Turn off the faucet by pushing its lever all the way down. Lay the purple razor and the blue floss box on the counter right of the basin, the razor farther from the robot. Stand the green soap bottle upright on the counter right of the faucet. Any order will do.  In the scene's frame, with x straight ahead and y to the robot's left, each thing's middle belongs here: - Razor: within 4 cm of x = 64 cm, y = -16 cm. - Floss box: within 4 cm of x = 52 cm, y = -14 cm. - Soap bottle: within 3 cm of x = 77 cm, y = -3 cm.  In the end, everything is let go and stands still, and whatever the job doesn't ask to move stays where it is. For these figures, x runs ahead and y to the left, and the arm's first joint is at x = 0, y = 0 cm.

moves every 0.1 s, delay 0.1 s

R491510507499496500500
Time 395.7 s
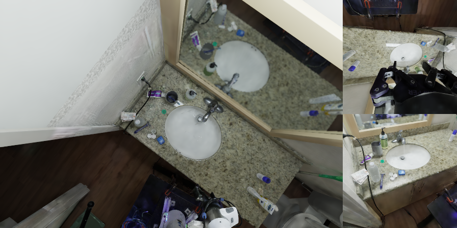C587 R540724171492596528418478553088e491668045

R483520515498492499500
R475528522498489499500
R472533527498485498494
R471534529497483499494
R473531527498483499500
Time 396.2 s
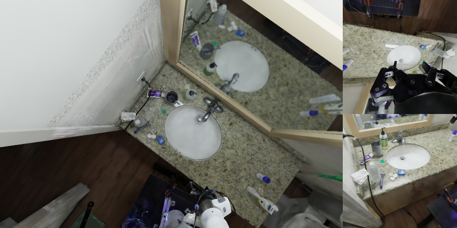C587 R534732176491597523413481545085e494666049

R474530527498482499500
R473529528498481499500
R478523523498484499500
R477523524498482499500
R476524527498480499500
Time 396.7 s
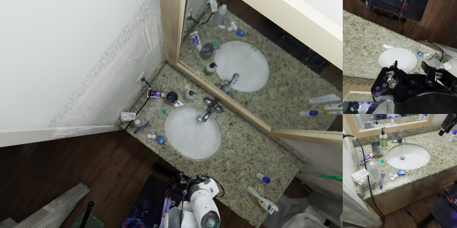C587 R524744183489598516405485527082e499663058

R481517524499483499500
R479519526499482498494
R477522528498480498494
R482516523499484498495
R481519525498482497500
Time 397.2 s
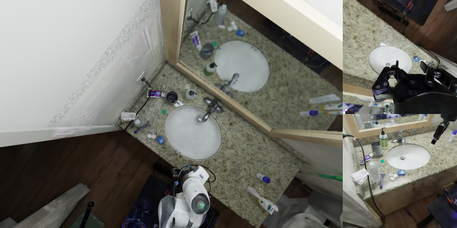C587 R516753190488599510401488506076e502661067

R481522527498480496500
R486516523499484497500
R484520525499483496500
R482522527499480495500
R486517523499483496500
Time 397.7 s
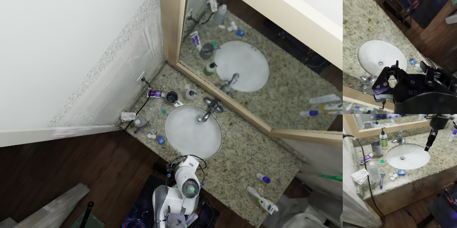C587 R508762197490599504402490484076e504660079

R483521526499482496494
R482524528499481495494
R485520526500483495500
R481523527500483496500
R479526529500482496500
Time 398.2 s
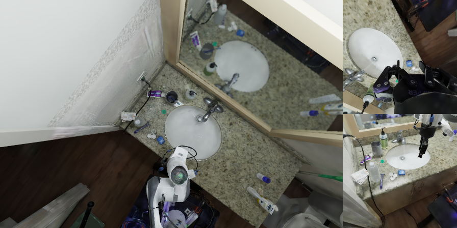C587 R502770202493600501406494466069e505660090

R480525529500483496500
R478528530500484496500
R477530532501484496500
R477529531501485496500
R483522526501488497500
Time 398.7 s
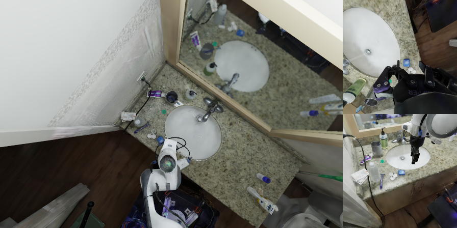C587 R494780210498600499414497449069e505663102

R486519524501492498500
R489516522501495499500
R490514520501497499500
R491513518
R491511516
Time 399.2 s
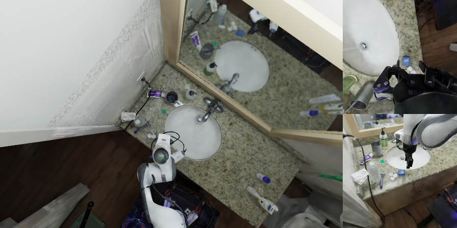C587 R489788215499600498418498443069e505666111

R492509515
R493507513
R494506513
R494505512
R494505512
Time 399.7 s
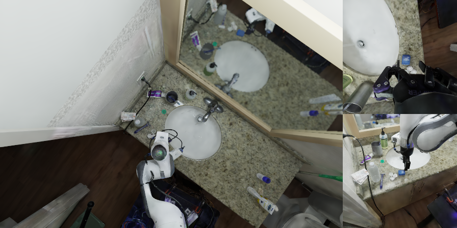C587 R486792217499600498419498442069e505668116

R495503511
R497502510
R498500509
R499499508
R499498507
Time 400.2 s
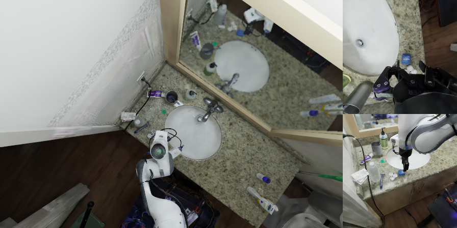C587 R485794219499600498419498441069e505669118

R499498507
R499499506
R499499504
R499500502
hold
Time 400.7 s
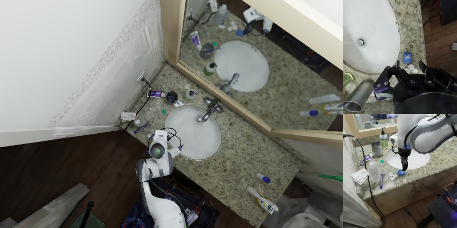C587 R485793220500600499419499442069e505670118

hold
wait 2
R498515501
R495529503500502500500
R494534503
R495537502
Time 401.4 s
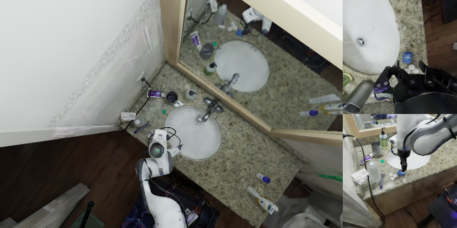C587 R484798221500600499418500443069e505671121

R498535502
R501527502
R503521501
R503513501
R504508502
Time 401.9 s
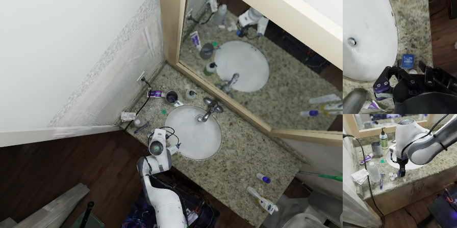C587 R482809221499600499418499443069e505675127

R504504502
R504502501
R504502501500501499494
R504502501500501499494
R504501501500500499460
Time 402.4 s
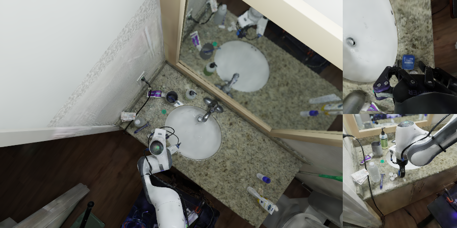C587 R482810221499600499418499443066e505676128

R504500501500500499460
R504500501500500499460
R504500500500500499460
R503500499500500500460
R502500498500500500460
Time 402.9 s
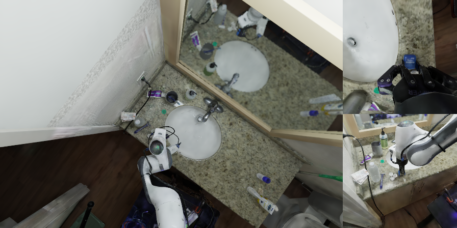C587 R483810222500600499417499444040e505676128

R502493498500500500460
R502485498
R501470498
R501455497
R500459495
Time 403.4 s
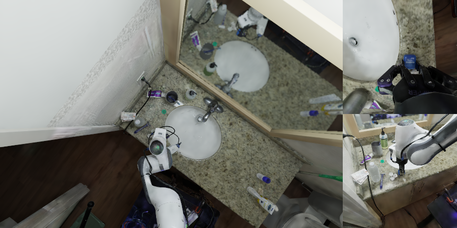C587 R483808223500600500417500444040e504675127

R499469493
R497482492
R496492491498500502490
R496496491497500502490
R496496492
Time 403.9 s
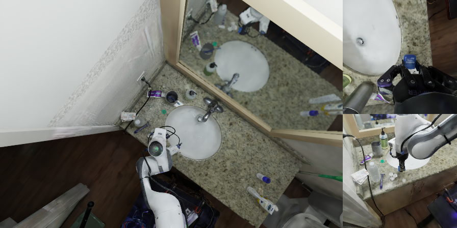C587 R484800223501600501417501444040e504673123

R497495494
R499495497
R501497498
R502499499
R502501499
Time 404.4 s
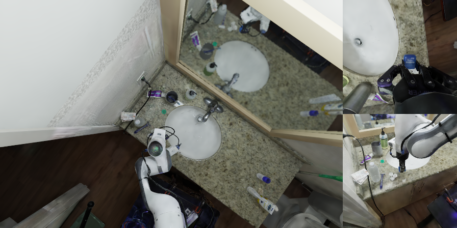C587 R483799222500600499417499444040e504672122

R502502499
hold
hold
hold
hold
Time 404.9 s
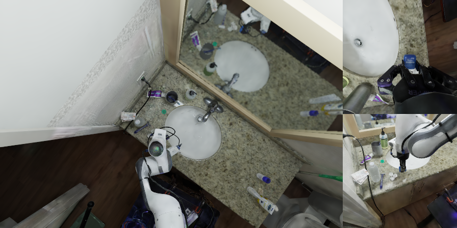C587 R483799221500600498417499444040e505672122

hold
R514496496
R527493491501502500490
R539489486501503500490
R545488483501506500490
R547489481501508500490
R547491480501509500490
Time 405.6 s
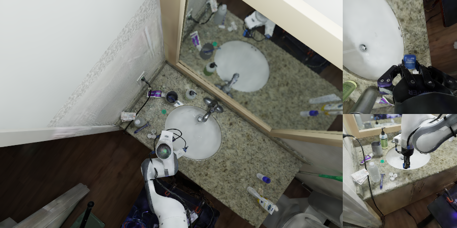C587 R494797218500600498415499447040e507669118

R533494485501506500490
R532495486502507500490
R534496486502509500490
R540496485502511500490
R532497489502509500490
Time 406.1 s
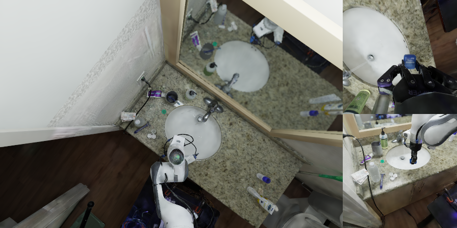C587 R508795211499600498410498456040e509666111

R534496489502510500490
R535496488502511500490
R540496487502513499490
R532497490502510499490
R533497490502512499490
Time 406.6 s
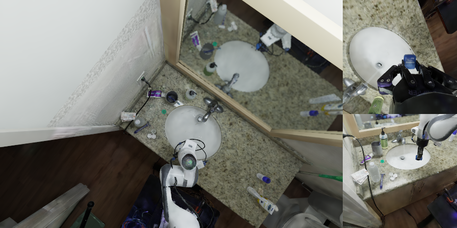C587 R524794205499600498405499469040e511665107

R534497489502513500490
R540497487502516500490
R531498491502513499490
R533498490502513499490
R534498490502514499490
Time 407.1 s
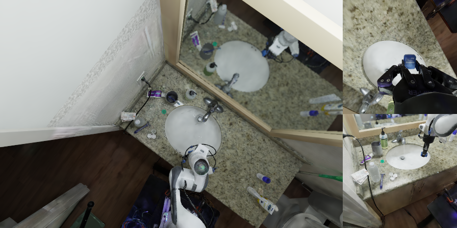C587 R535793200499600498402498480040e513664104

R540498488502516499490
R532498491502513499490
R534499491501513499490
R535499490501514499490
R540499488501516499490
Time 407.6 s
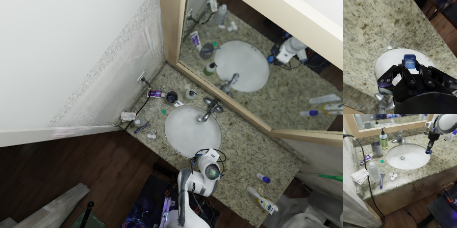C587 R548793195499600498400499494040e515663102

R532499491501513499490
R534500491501512499490
R536500490501513499490
R541501489501514499490
R533501492501511499490
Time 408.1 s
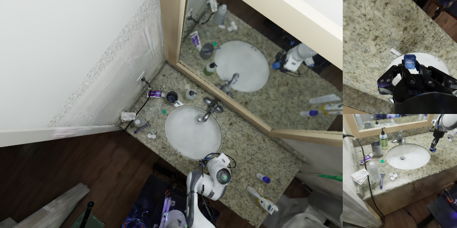C587 R561793189499600498400499508040e517663101

R535502493501511499490
R537503493501510499490
R544505492501511499490
R536505496501509499490
R539507497501507499490
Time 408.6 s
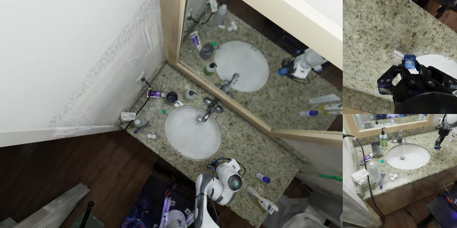C587 R573793183499600499402499520040e520663100

R542509498501505499490
R548510496501504499490
R540509499501503499490
R542513498
R542516498
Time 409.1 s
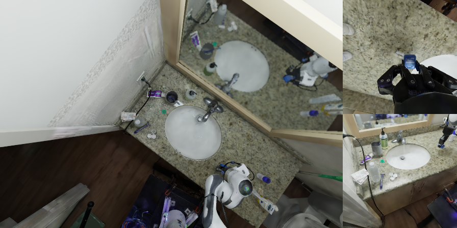C587 R586795177498600500404499527040e523664101

R544518498
R538516499
R531520502
R523522505
R519522507
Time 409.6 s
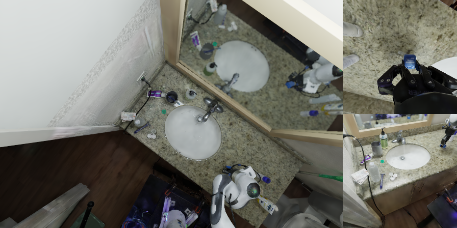C587 R596801173498600500404498527040e528667105

R517521507
R515518508
R514516508
R513514508
R512513508
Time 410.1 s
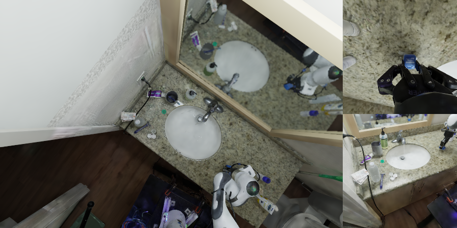C587 R597806173498600500404498527040e531669108

R511513508
R511513508
R511510508
R510508508
R510506508
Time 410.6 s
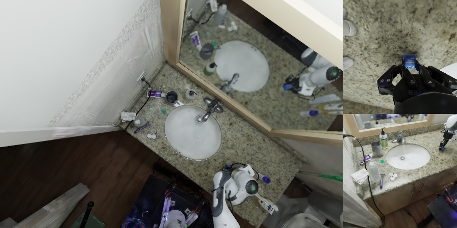C587 R598809173498600500404498527040e532670110

R510504508
R510504508
R510504508
R509504507
R506504504
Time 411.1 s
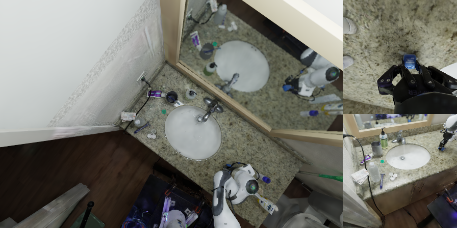C587 R599809174499600500404499527040e532671110

R504503502
R502501500
hold
hold
R499499498
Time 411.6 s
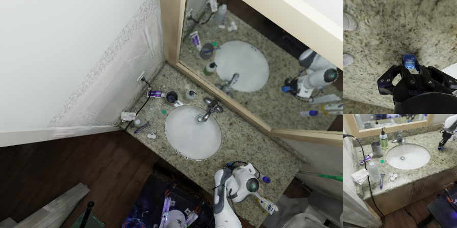C587 R600810175499600500404499527040e533672112

R499499499
R498499499
R498499499
R498499499
R498499499
R498499499
R498499499500500500524
R498498499500500500524
R497485500500500500524
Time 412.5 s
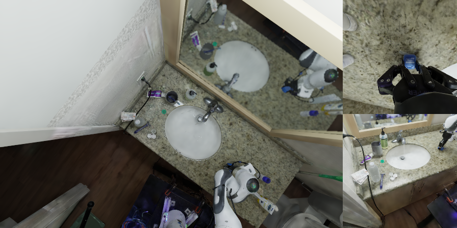C587 R601810175499600500404499527044e533671112

R495472500500500500517
R482467504500501500508
R469467507
R458470508499503500500
R464480503498503500500
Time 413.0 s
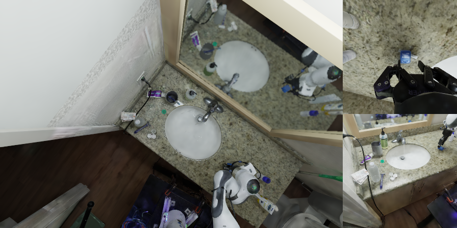C587 R595802179499600502404498527064e529668108

R463484502498504500500
R462486502498505500500
R458485505498506499500
R465487503498505499500
R463486504498505499495
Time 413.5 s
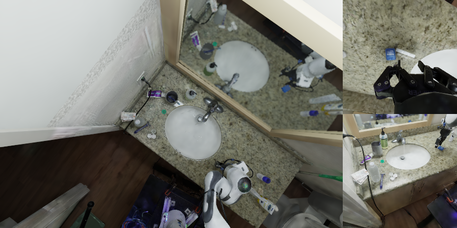C587 R583798183498600503405497530064e524666104

R462486504499506499495
R458486505499507498500
R466488502498506498500
R464488503499507498500
R463488504499508498500
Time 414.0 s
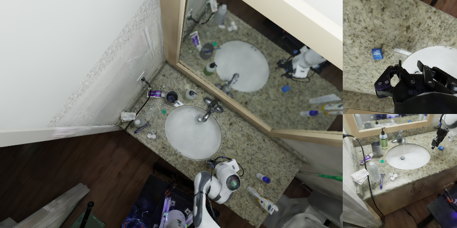C587 R569794188498600504407497535059e519663101

R459488506499508498500
R467490504499507498500
R466490505499507498494
R465490505499508498494
R461489507500509497500
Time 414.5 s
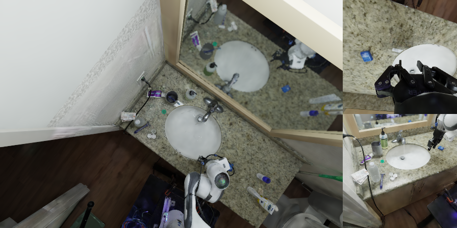C587 R555791193498600506410496542055e515662098

R468491504499507497500
R467490505500508497500
R466490506500508497500
R462490508500509497500
R470492505500508497500
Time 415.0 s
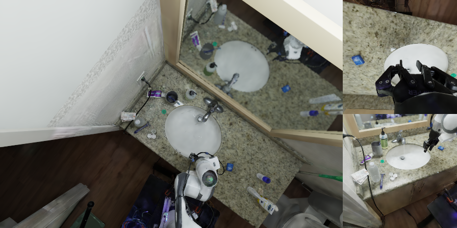C587 R541788197498600507413495550053e512661096

R468492506500508497495
R467492507500509497495
R462492509500510496500
R470493507500508496500
R469492509501508496500
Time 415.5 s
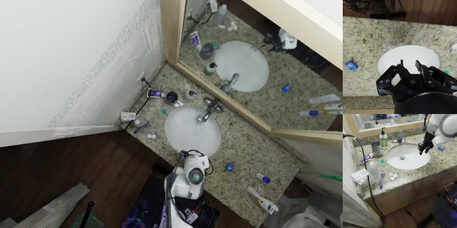C587 R527786202500600509418495557048e509661095

R468492512501509497500
R464491515501510497500
R471492514501508497500
R469493515501508496494
R468494516501509496494
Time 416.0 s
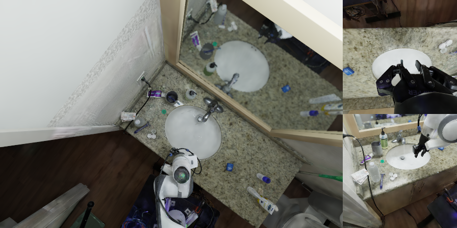C587 R512784206501599511424494564046e506661095

R463495518500510496495
R470497516500508497500
R469498517499508497500
R468499518499508497500
R463498520499509497500
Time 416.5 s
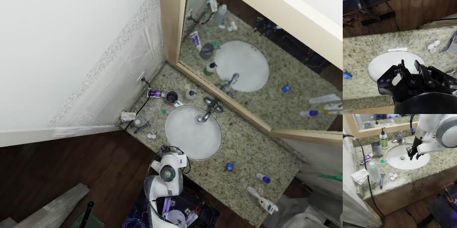C587 R499782210504599513429493570042e505662097

R470499517499508497500
R468500518499508497500
R467500519500508497500
R461500521500509496500
R469500518499507497500
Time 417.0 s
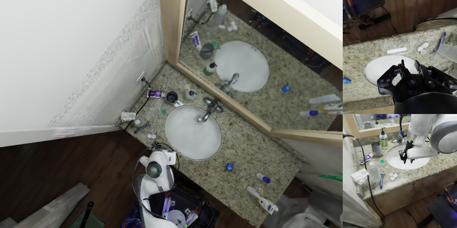C587 R486781215505599514434493575042e503663102

R467501519499507497500
R467502521500508497500
R462502523500509496500
R469503519500507496500
R467504520500507497500
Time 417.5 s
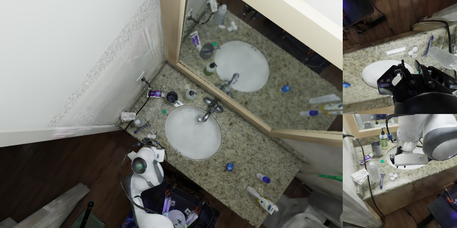C587 R472781220507599514439493579042e501665108

R466505522500507497500
R462505524500507497500
R470505521500506497500
R468508522500505497500
R467510524500505497500
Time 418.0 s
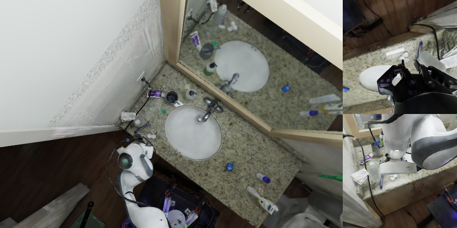C587 R459782225508599514443493582042e498669116

R465512525500505497500
R470511522500504497500
R477515521500504497500
R485517519500504497500
R490518518500504497500
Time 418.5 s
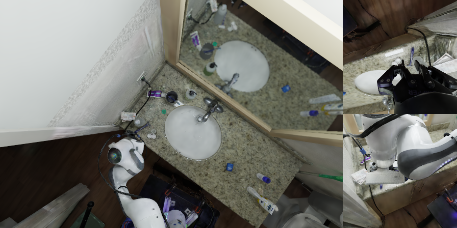C587 R447786230508599514444493583042e494674124

R493516516500503497500
R494514515500503497500
R496511513500503497500
R497509512501503497500
R498508512501503496500
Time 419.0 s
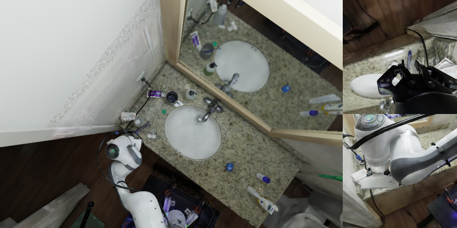C587 R443791233508599513445494583042e492678129

R498508511501503496500
R498508511501503497500
R500507510501503497500
R502504509501503497500
R503503509501503497500
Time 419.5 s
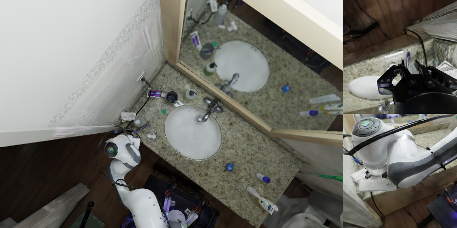C587 R441794234508599513444494583042e491680131

R504501508501503497500
R504501508501503497500
R504501507501503497500
R503502506501503497500
R501502504
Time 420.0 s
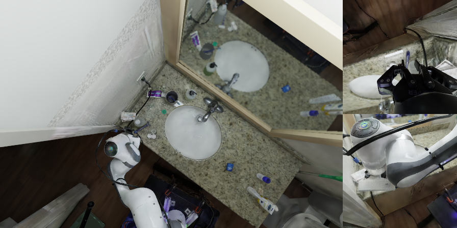C587 R442794235510599513446494584042e491681132

R500501502
hold
hold
hold
hold
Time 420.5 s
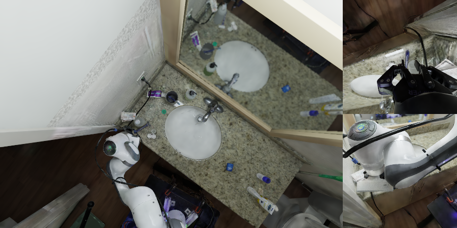C587 R442794236512598514447495585042e491683133

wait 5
R504513503
R507527508
R506529508
R503533509500501501500
R499531510
R497526510
R496522510
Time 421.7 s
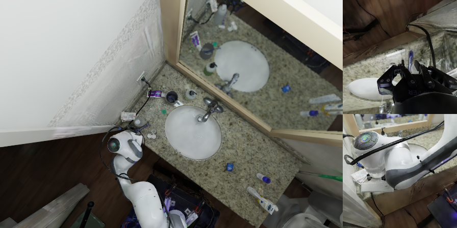C587 R446804237513598512448497585042e490686137

R496515509502500502500
R496510508502500502500
R495506508502500502494
R495505507502500502494
R495505507502500502492
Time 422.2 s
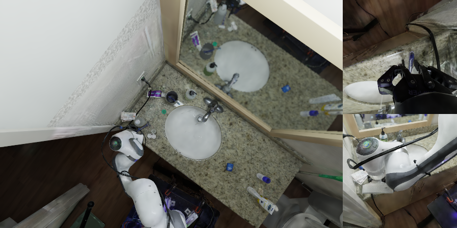C587 R446808238513598511448497585035e490688139

R496505506
R496504506502500502466
R496503506502500502468
R495502506502500502472
R495503506502500502481
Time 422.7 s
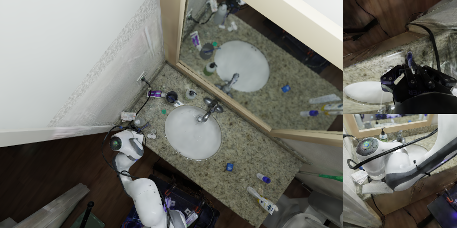C587 R446808238513598512448497585017e490688139

R496503505502500501484
R497503504501500501484
R496495503501500501484
R496488501
R495473498
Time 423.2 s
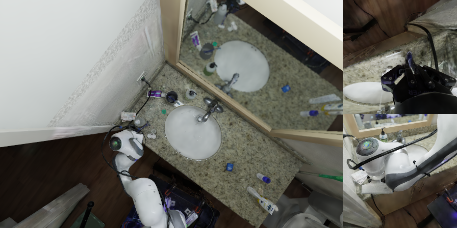C587 R445808239512598513448495585016e490688139

R494460494
R497464491
R498472489
R499484488
R500493487497500501490
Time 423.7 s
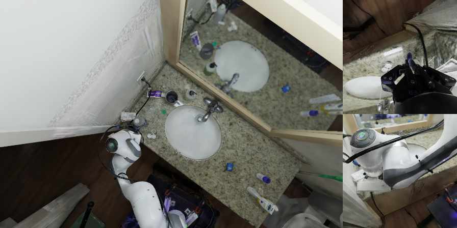C587 R443799241513598517448493585016e489686136

R500496487496500501490
R500497487496500501490
R500496488497500501490
R501496491
R502496494
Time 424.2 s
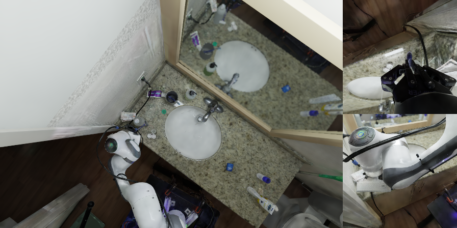C587 R443798239512598514449494586016e489685136

R503498497
R503499499
hold
hold
R499501501
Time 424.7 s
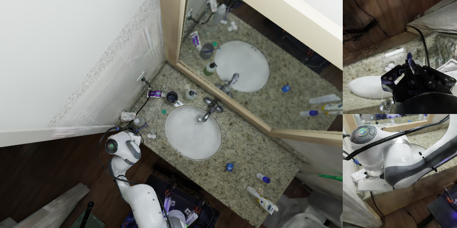C587 R444798237512598513448495585016e490684134

R498501501
R498501501
R498501502
R499501502
R499501502
R499501502
R512498495
R525495488
R537492481
R532491482
R535490481501501501490
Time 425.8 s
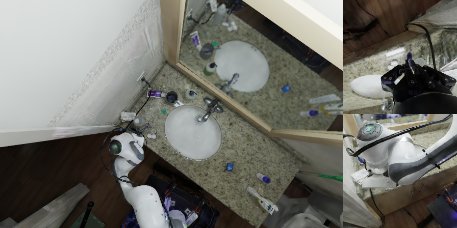C587 R449798235512598513448495585016e492681132

R537490480501502501490
R542491480501503501490
R534492484
R537492485501504500490
R539493486501506500490
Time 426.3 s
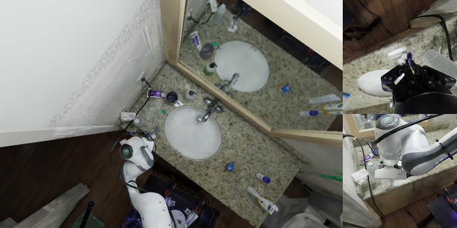C587 R463795230512599512451495587016e497675126

R544493486501507500490
R535494489501505500490
R536493489502506500490
R538493489502508501490
R543493488502509501490
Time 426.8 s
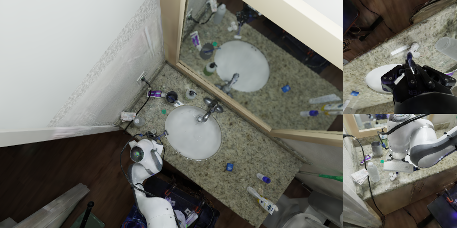C587 R476794226514598511459496591016e501671121

R535493491502508500490
R536493491502508500490
R537494490501510500490
R542494490501512501490
R534495492502509501490
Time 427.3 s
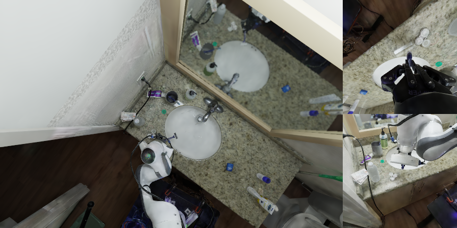C587 R491793222515598509469496595016e504669116

R535494493502510500490
R537495492502511500490
R542494491502513500490
R533495493502511500490
R535495493502512500490
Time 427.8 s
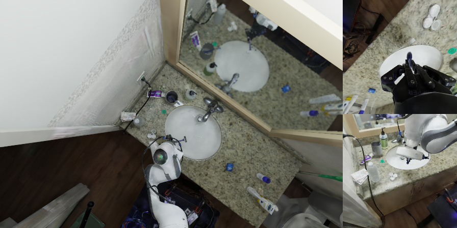C587 R507792219516598506482497598016e507667113

R536495493502513500490
R542495493502515500490
R533495495502512500490
R535495494502512500490
R536496494502513500490
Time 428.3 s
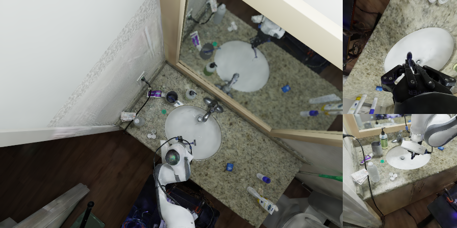C587 R520792216517598505494496600016e509666111

R542496493502515500490
R533496494502512500490
R535496494502512500490
R536496494502513500490
R542496494502515500490
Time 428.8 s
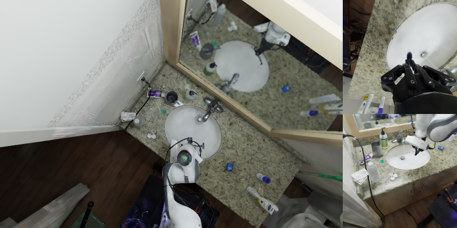C587 R534792214517598503508496600016e512666111

R533496496501512500490
R535497496501512500490
R537497497501512499490
R543497498501513499490
R534497500501511499490
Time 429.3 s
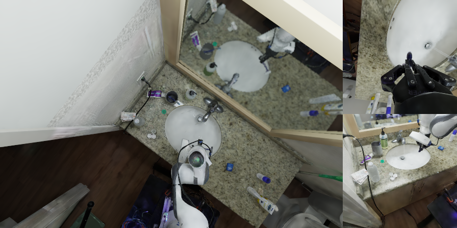C587 R548792210517598501521495598016e514666110

R537498502501511499490
R539499502501511500490
R545501502500512500490
R537501504500510499490
R539503504499509499490
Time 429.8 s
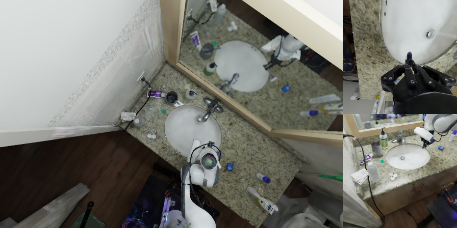C587 R563791207517598500534494594016e517667110

R541503504499509499490
R546503503499510500490
R538502504499508500490
R540503503499507500490
R542504503499505500490
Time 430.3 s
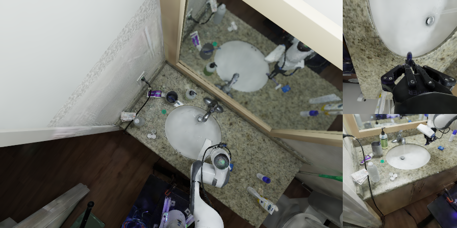C587 R576792205517598499543494590016e521668113

R547505502498505500490
R539504503498503500490
R541505503
R542506503
R548507502
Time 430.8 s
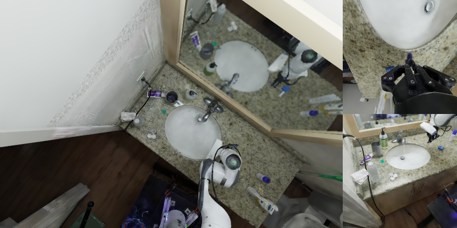C587 R589793203517598498548494588016e525671116

R539506503
R541510504
R541512505
R543514505
R537512505
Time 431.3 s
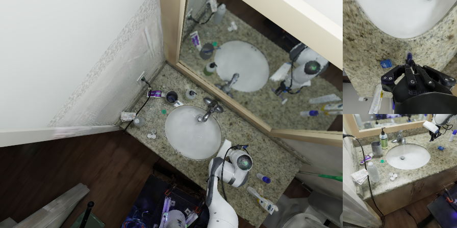C587 R603796201517599497548495588016e530674119

R530516506
R523519508
R518520509
R516518509
R513515509
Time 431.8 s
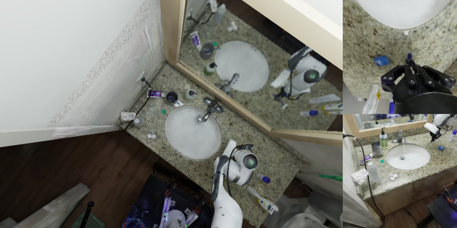C587 R610802200516599496548496588016e535678123

R511512509
R510511509
R509510508
R509510508
R509511508
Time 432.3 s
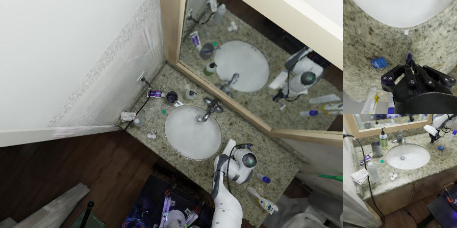C587 R611806200516599496548496588016e536681125

R509508507
R509505507
R509503507
R509502507
R508502507
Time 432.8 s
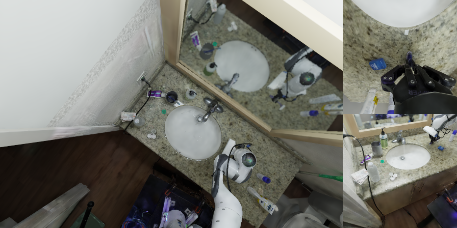C587 R611808201516599496548496588016e537682126

R507502506
R505502505
R502502503
R500501502
hold
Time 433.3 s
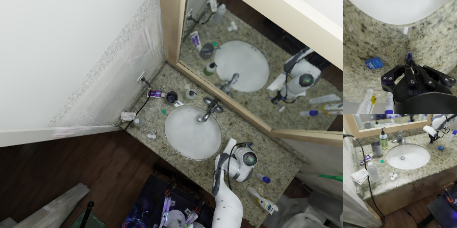C587 R614809202517598497547495588016e537683127

R498501499
R498501499
R498501499
R498501499
R498501499
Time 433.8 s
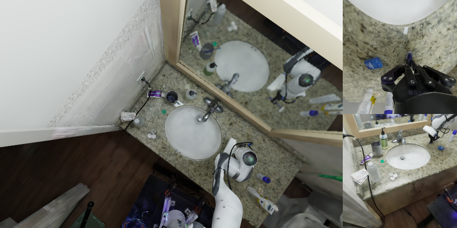C587 R614809203517598496547495588016e537683127

R498501499
R498501498
R499501498
R499500498500500500524
R499500498500500500524
R496487499500501500524
R494473501501501500515
R485457515502506503500
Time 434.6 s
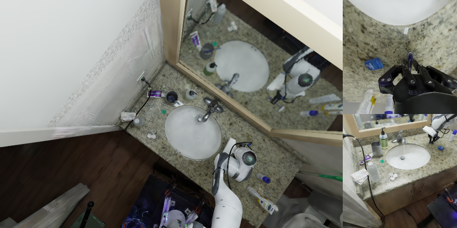C587 R613809203517598496547495588037e537683127

R475445526504512507500
R469443536505517510491
R466446542506520512491
R469456542507521512487
R473464539507521512494
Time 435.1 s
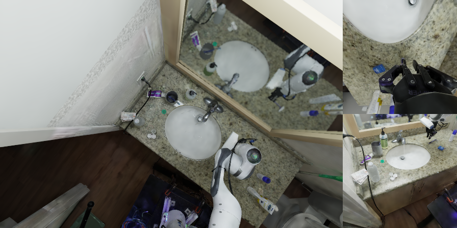C587 R604794214507600501560494580030e534680126

R482475528505516509500
R483477528505517509495
R482478531506519509495
R486482525505515507500
R485480529506516508495
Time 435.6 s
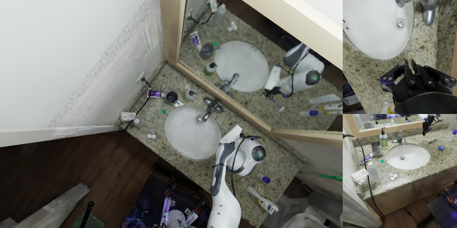C587 R595785227496599512577495564019e533680126

R482479532507518509495
R487482525506515507500
R485481529507516507494
R483479533508518507494
R487482528507515505500
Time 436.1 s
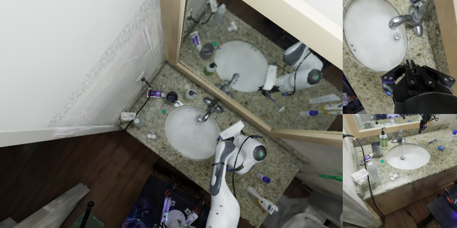C587 R589781235491597521586497551010e532680127

R485480531508515505494
R483479534510517505494
R486481529509515504500
R483480531509515504500
R481479533510516504500
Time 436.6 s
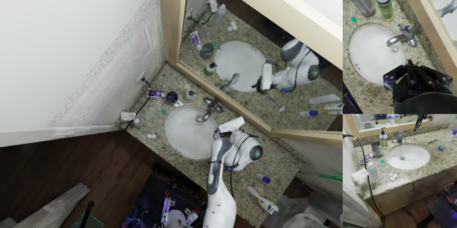C587 R583777246490594533593498535001e530680128

R481480531509516504500
R479480533509515504499
R477481535508514504499
R478482535508514503499
R483485529507511503499
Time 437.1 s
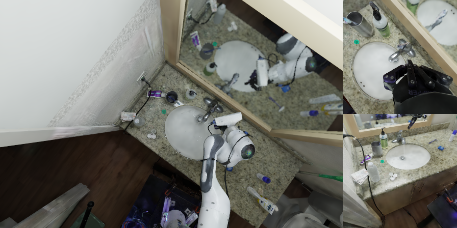C587 R575771260493589545598498518001e527681130

R486488527505508502499
R490491525503506502499
R492492525502504502499
R494492524502504501499
R496492522501503501499
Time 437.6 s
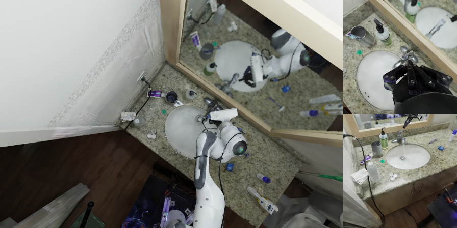C587 R569770266494587549599499514001e525682132

R497492519501503501499
R498492517
R498492515
R498492514
R499492513
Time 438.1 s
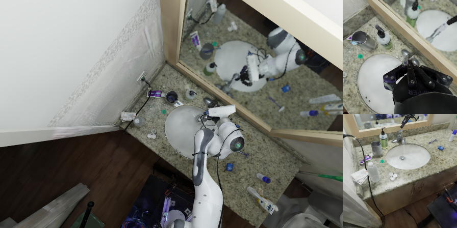C587 R567770271494587550599499513001e524684134

R500493510
R502493507
R503493505
R503493504
R503492504
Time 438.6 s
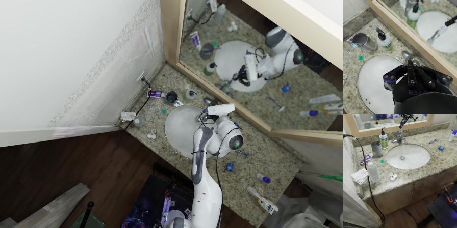C587 R566770273494586550599500512001e524685136

R503494502
R502496501
R502499500
R502501499
R502501499
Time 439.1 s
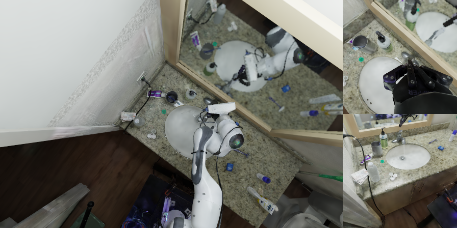C587 R566768274495587550599500511001e524686136

hold
hold
hold
hold
hold
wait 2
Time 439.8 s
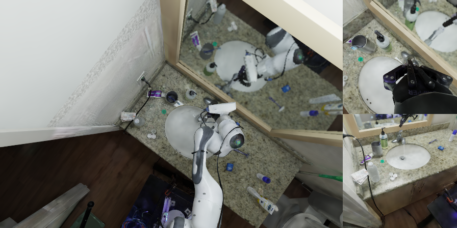C587 R567768274495587549599500511001e525686136

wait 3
R499505498
R498511497
R496517495
R495521492
R493519489
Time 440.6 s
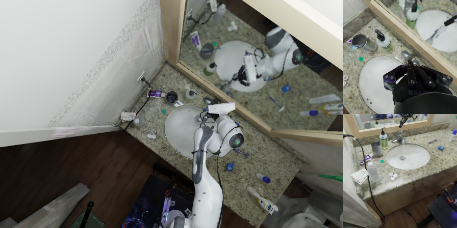C587 R566770274494587549599501511001e525686136

R492516487
R491514485
R490513482
R490513481
R491514480
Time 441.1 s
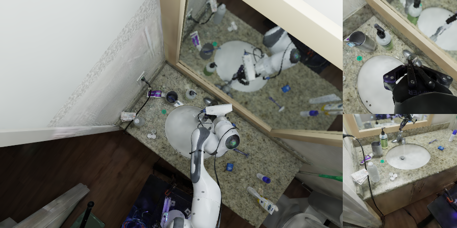C587 R564774272495587549599500510001e524686136

R491514481
R491515481
R492514483
R494514485
R495515486
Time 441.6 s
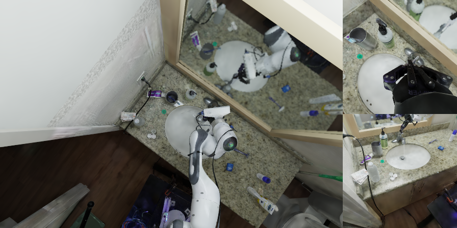C587 R562777270495587549599499511001e524684135

R496513488
R497512489
R498510489
R498509490
R499508490
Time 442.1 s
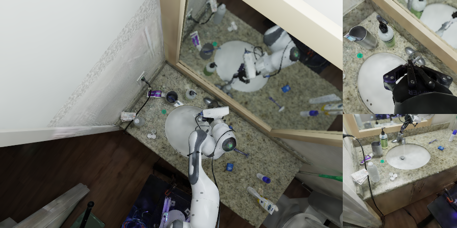C587 R561778269495587549599500511001e524684134

R499507491
R499505492
R500504494
R499504495
R499504497
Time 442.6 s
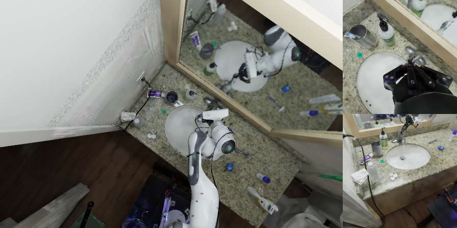C587 R561779267495586551599499511001e523683133

R499504498
R500504498
R500504499
R499504500
R499504500
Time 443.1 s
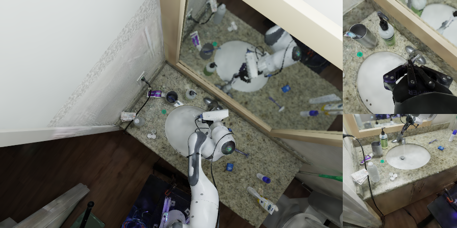C587 R561779266495586550599499511001e523682133

R499504501
R499504501
R499504501
R499504501
R499504501
R495494499501499500514
R490484498503497501506
R479481506508493501534
R471478517514489502526
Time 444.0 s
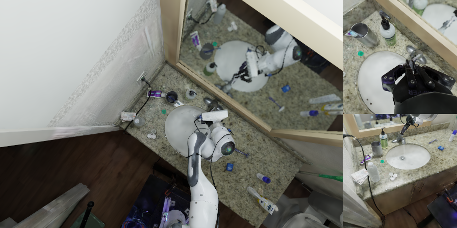C587 R560779265494586551599500512012e523682132

R468479527518487503540
R470482532520486504540
R475486536520486505540
R481490538520488505540
R490491535516491504540
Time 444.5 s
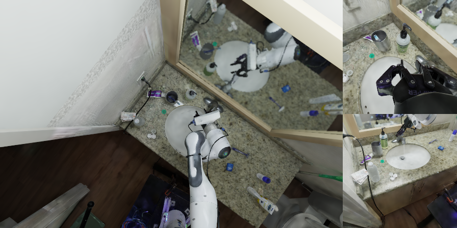C587 R546778271480575563595501530052e525682131

R494491537513495503532
R497489538511497503522
R497487538510498503513
R499487536509499503500
R502486534508500502500
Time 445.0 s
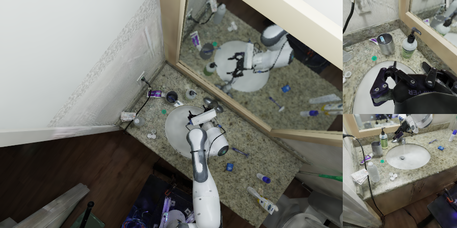C587 R540781276472568567592500538088e530686134

R504486531508500502500
R504485530508500502500
R504485529507501503500
R505485529507501503500
R506484527507501502500
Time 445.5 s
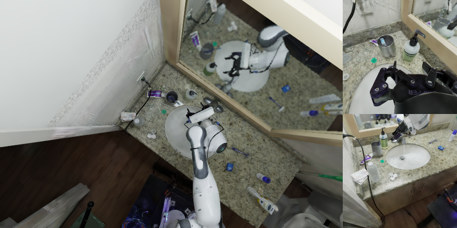C587 R537783280469566569591500541088e531689137

R508483525506502502500
R509482522506502502500
R510481521506502502500
R510481520505502502500
R510481520505502502500
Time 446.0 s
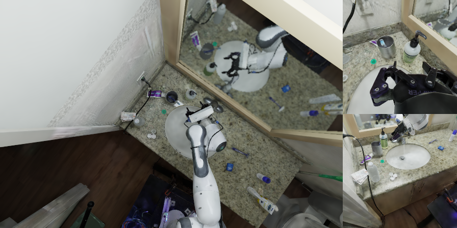C587 R537783282469565569591500541088e532691138

R509484518505502502500
R507488513504502501500
R504492508
R501496504
hold
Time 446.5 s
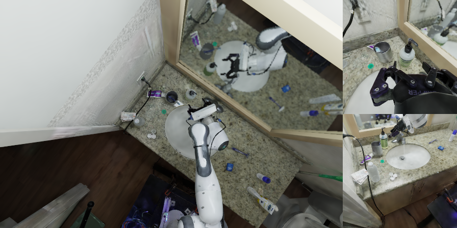C587 R539779286469561573592499539088e533693139

hold
hold
R500501498
R500501498
R500501498
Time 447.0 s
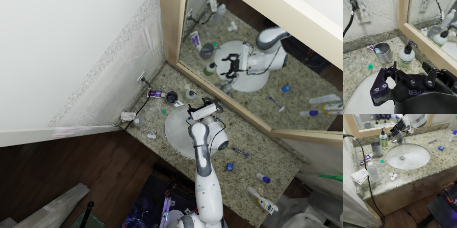C587 R539778287469561573592499539088e533693139

R500501498
R499501498
R499501498
R500501498
R496508506
R492515514
R490521522
R490524530
R491526535
R492527538
R494523535
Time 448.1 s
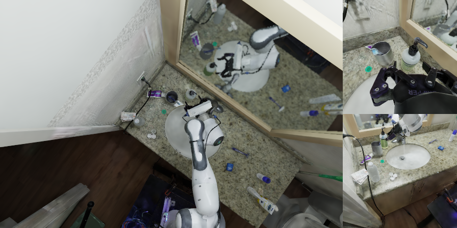C587 R534786292468561573591499540088e532699144

R497518531
R500511524
R503506519
R504503514
R504501510
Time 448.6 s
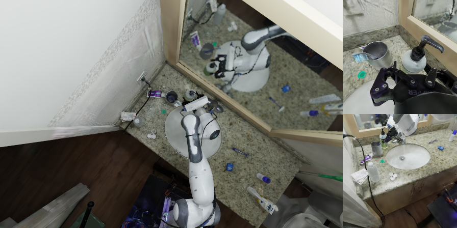C587 R532792300469561573592499540088e529708150

R503501508498501500494
R502502507498500500494
R502501506498500500460
R501501505498500500460
R502501504498500501460
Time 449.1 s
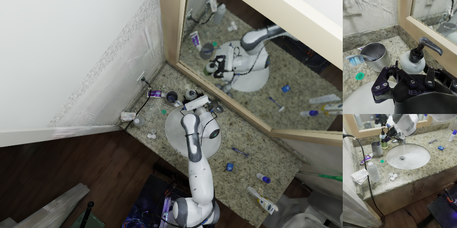C587 R532792301469561573592498540069e529710151

R501502504498500501460
R501502503499500501460
R501502503499500501460
R501502502499500501460
R500502502
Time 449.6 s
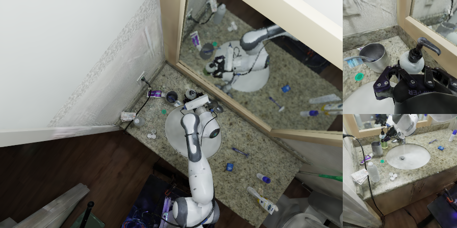C587 R532791301470561573592498539067e529710151

R501495500
R501487498
R503473492
R505459488
R503460488
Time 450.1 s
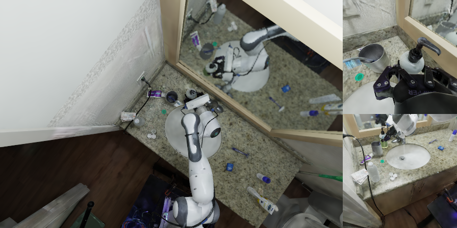C587 R533790302469561573592499539067e529710151

R501467487
R499479486
R498489486
R498494487
R498497489
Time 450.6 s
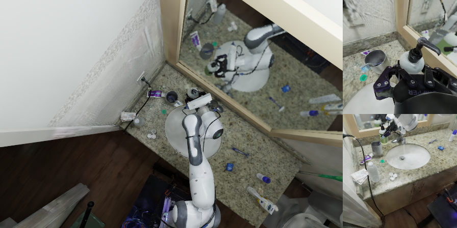C587 R534781301470561574592499539067e529705148

R497500492
R497501496
R497501499
R498500502
R499499503
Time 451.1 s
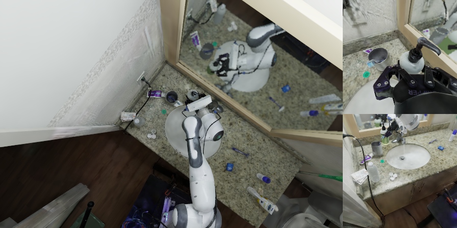C587 R534781298470562572592499540067e529702147

R499499504
R499499504
R500499503
R501499503
R501499503
R501500503
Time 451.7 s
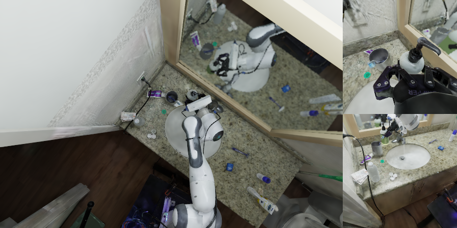C587 R534781298469562572592500539067e529701146

R501500503
R501500503
R506478499
R511457496
R523444485500502499490
R534438474499503500490
R539451466497504500490
R539466459496504500490
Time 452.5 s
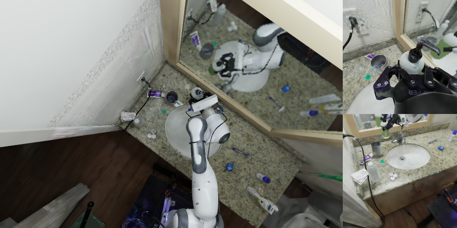C587 R540765298470558576593498538067e529696143

R537479458495504500490
R524491466495503500490
R523495466495503500490
R525495466496504500490
R531494463497504500490
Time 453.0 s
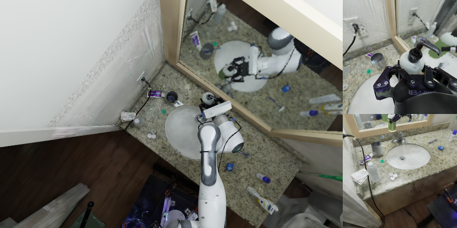C587 R553755288473559576594499534067e532687135

R525495468497503500490
R528496466497503499490
R530497464497503499490
R533498462498503499490
R525499467498502499490
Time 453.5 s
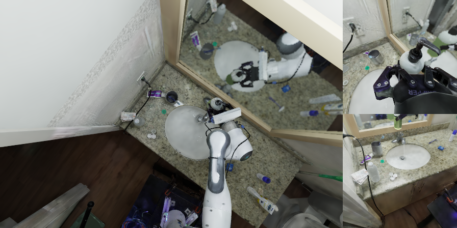C587 R565753280477560577596499529067e533683129

R527501466498502499490
R529503466498502499490
R533504463498503499490
R525504469498502500490
R526506468498502500490
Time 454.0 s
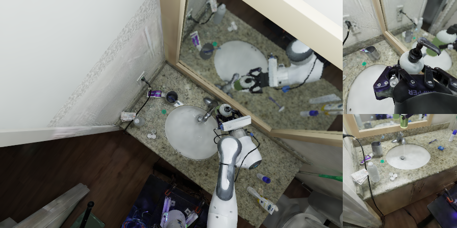C587 R577753271480560578597499526067e535680125

R527509467498503500490
R532511464498503499490
R524509470498502499490
R525513470
R525516470498502500490
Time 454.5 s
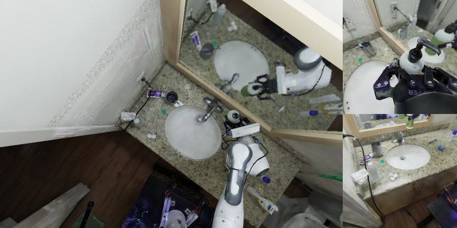C587 R589756262483560578598499522067e538679121

R529520467
R522517473
R521522474499501500490
R521528477
R523535476499501500490
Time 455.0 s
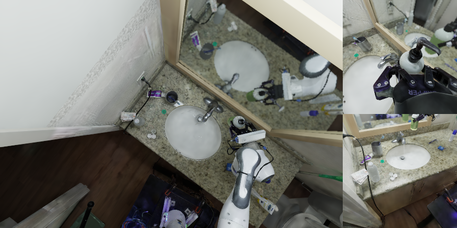C587 R598762255485560578598499520067e541679120

R518530481
R516534484
R512538487
R511540488
R509534490
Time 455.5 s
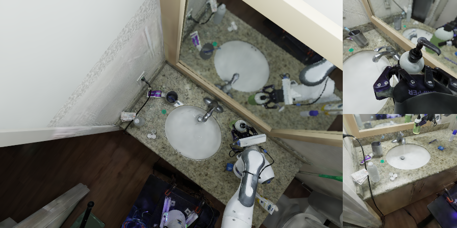C587 R604774249485560578598500519067e545683120

R507532492
R506527495
R505523497
R505521498
R506518499
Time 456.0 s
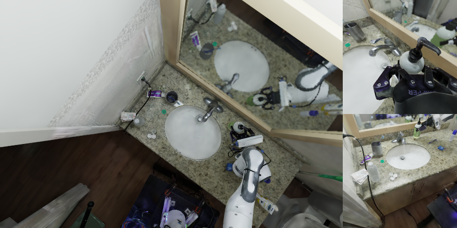C587 R604784247484561578598501520067e548686122

R506516500
R507514500
R507513500
R507513501
R507513501
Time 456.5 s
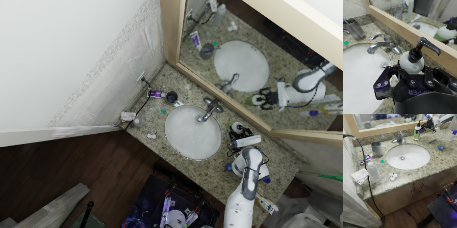C587 R604788247483561578598501520067e550688123

R506510501
R506508501
R506505500
R506504500
R506504500
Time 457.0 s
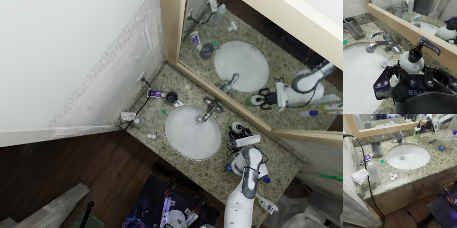C587 R604790247483561578598501520067e550689124

R506504500
R505504500
R503503500
R502502500
hold
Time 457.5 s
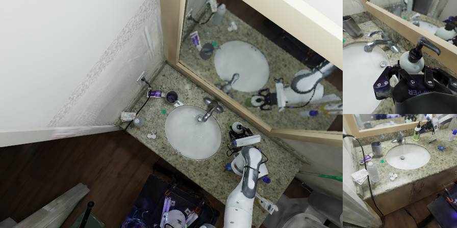C587 R606791247485561578598500519067e550689124

hold
hold
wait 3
R500499500500500500522
R500499500500500500522
R500498500500500500522
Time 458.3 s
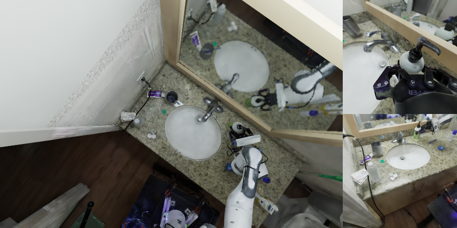C587 R606791247485561578598500519070e551689124

R499499499499500500515
R500495488499500500506
R501490479
R503479465
R502469452
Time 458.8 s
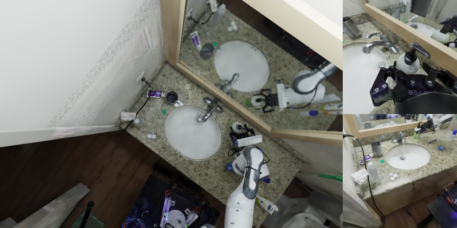C587 R608788247487560579598498518088e550688123

R499458447
R496451446498498501500
R492464457497498501500
R487482468496498502500
R484499477495498503500
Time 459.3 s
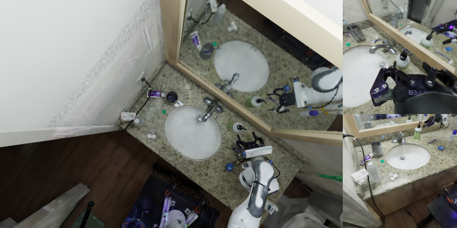C587 R613771235489558581598496517088e546679114

R485509482494498503500
R487511485495498503500
R489509486495498503500
R492505489496499502500
R495501492497500501500
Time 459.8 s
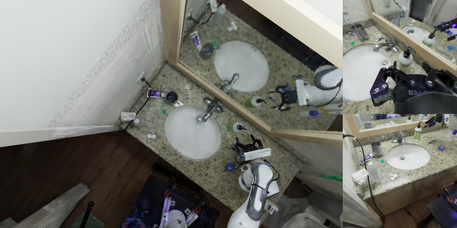C587 R610773232486560579598498519088e544677112

R497498496
R497498499
R498499501
hold
R502502501
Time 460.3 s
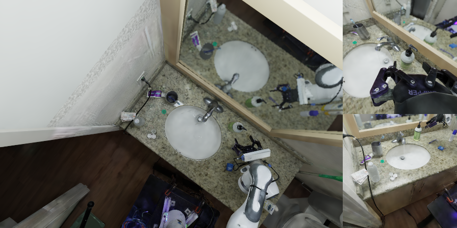C587 R608772230486562578598499519088e542675111

R503502501
R503501501
R502501502
R501501502
R501501502
R501501502
R501501502
R501501502
R501501502
R501501502
R501501502
R501500502
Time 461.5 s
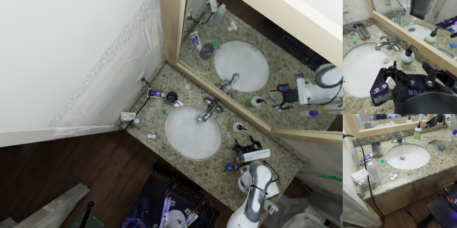C587 R609773230486562577598499518088e542675111

R502500502
R502499502
R502499502
R501499502
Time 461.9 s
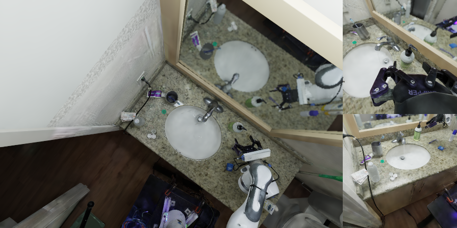C587 R609773230486562577598499518088e543676111

done
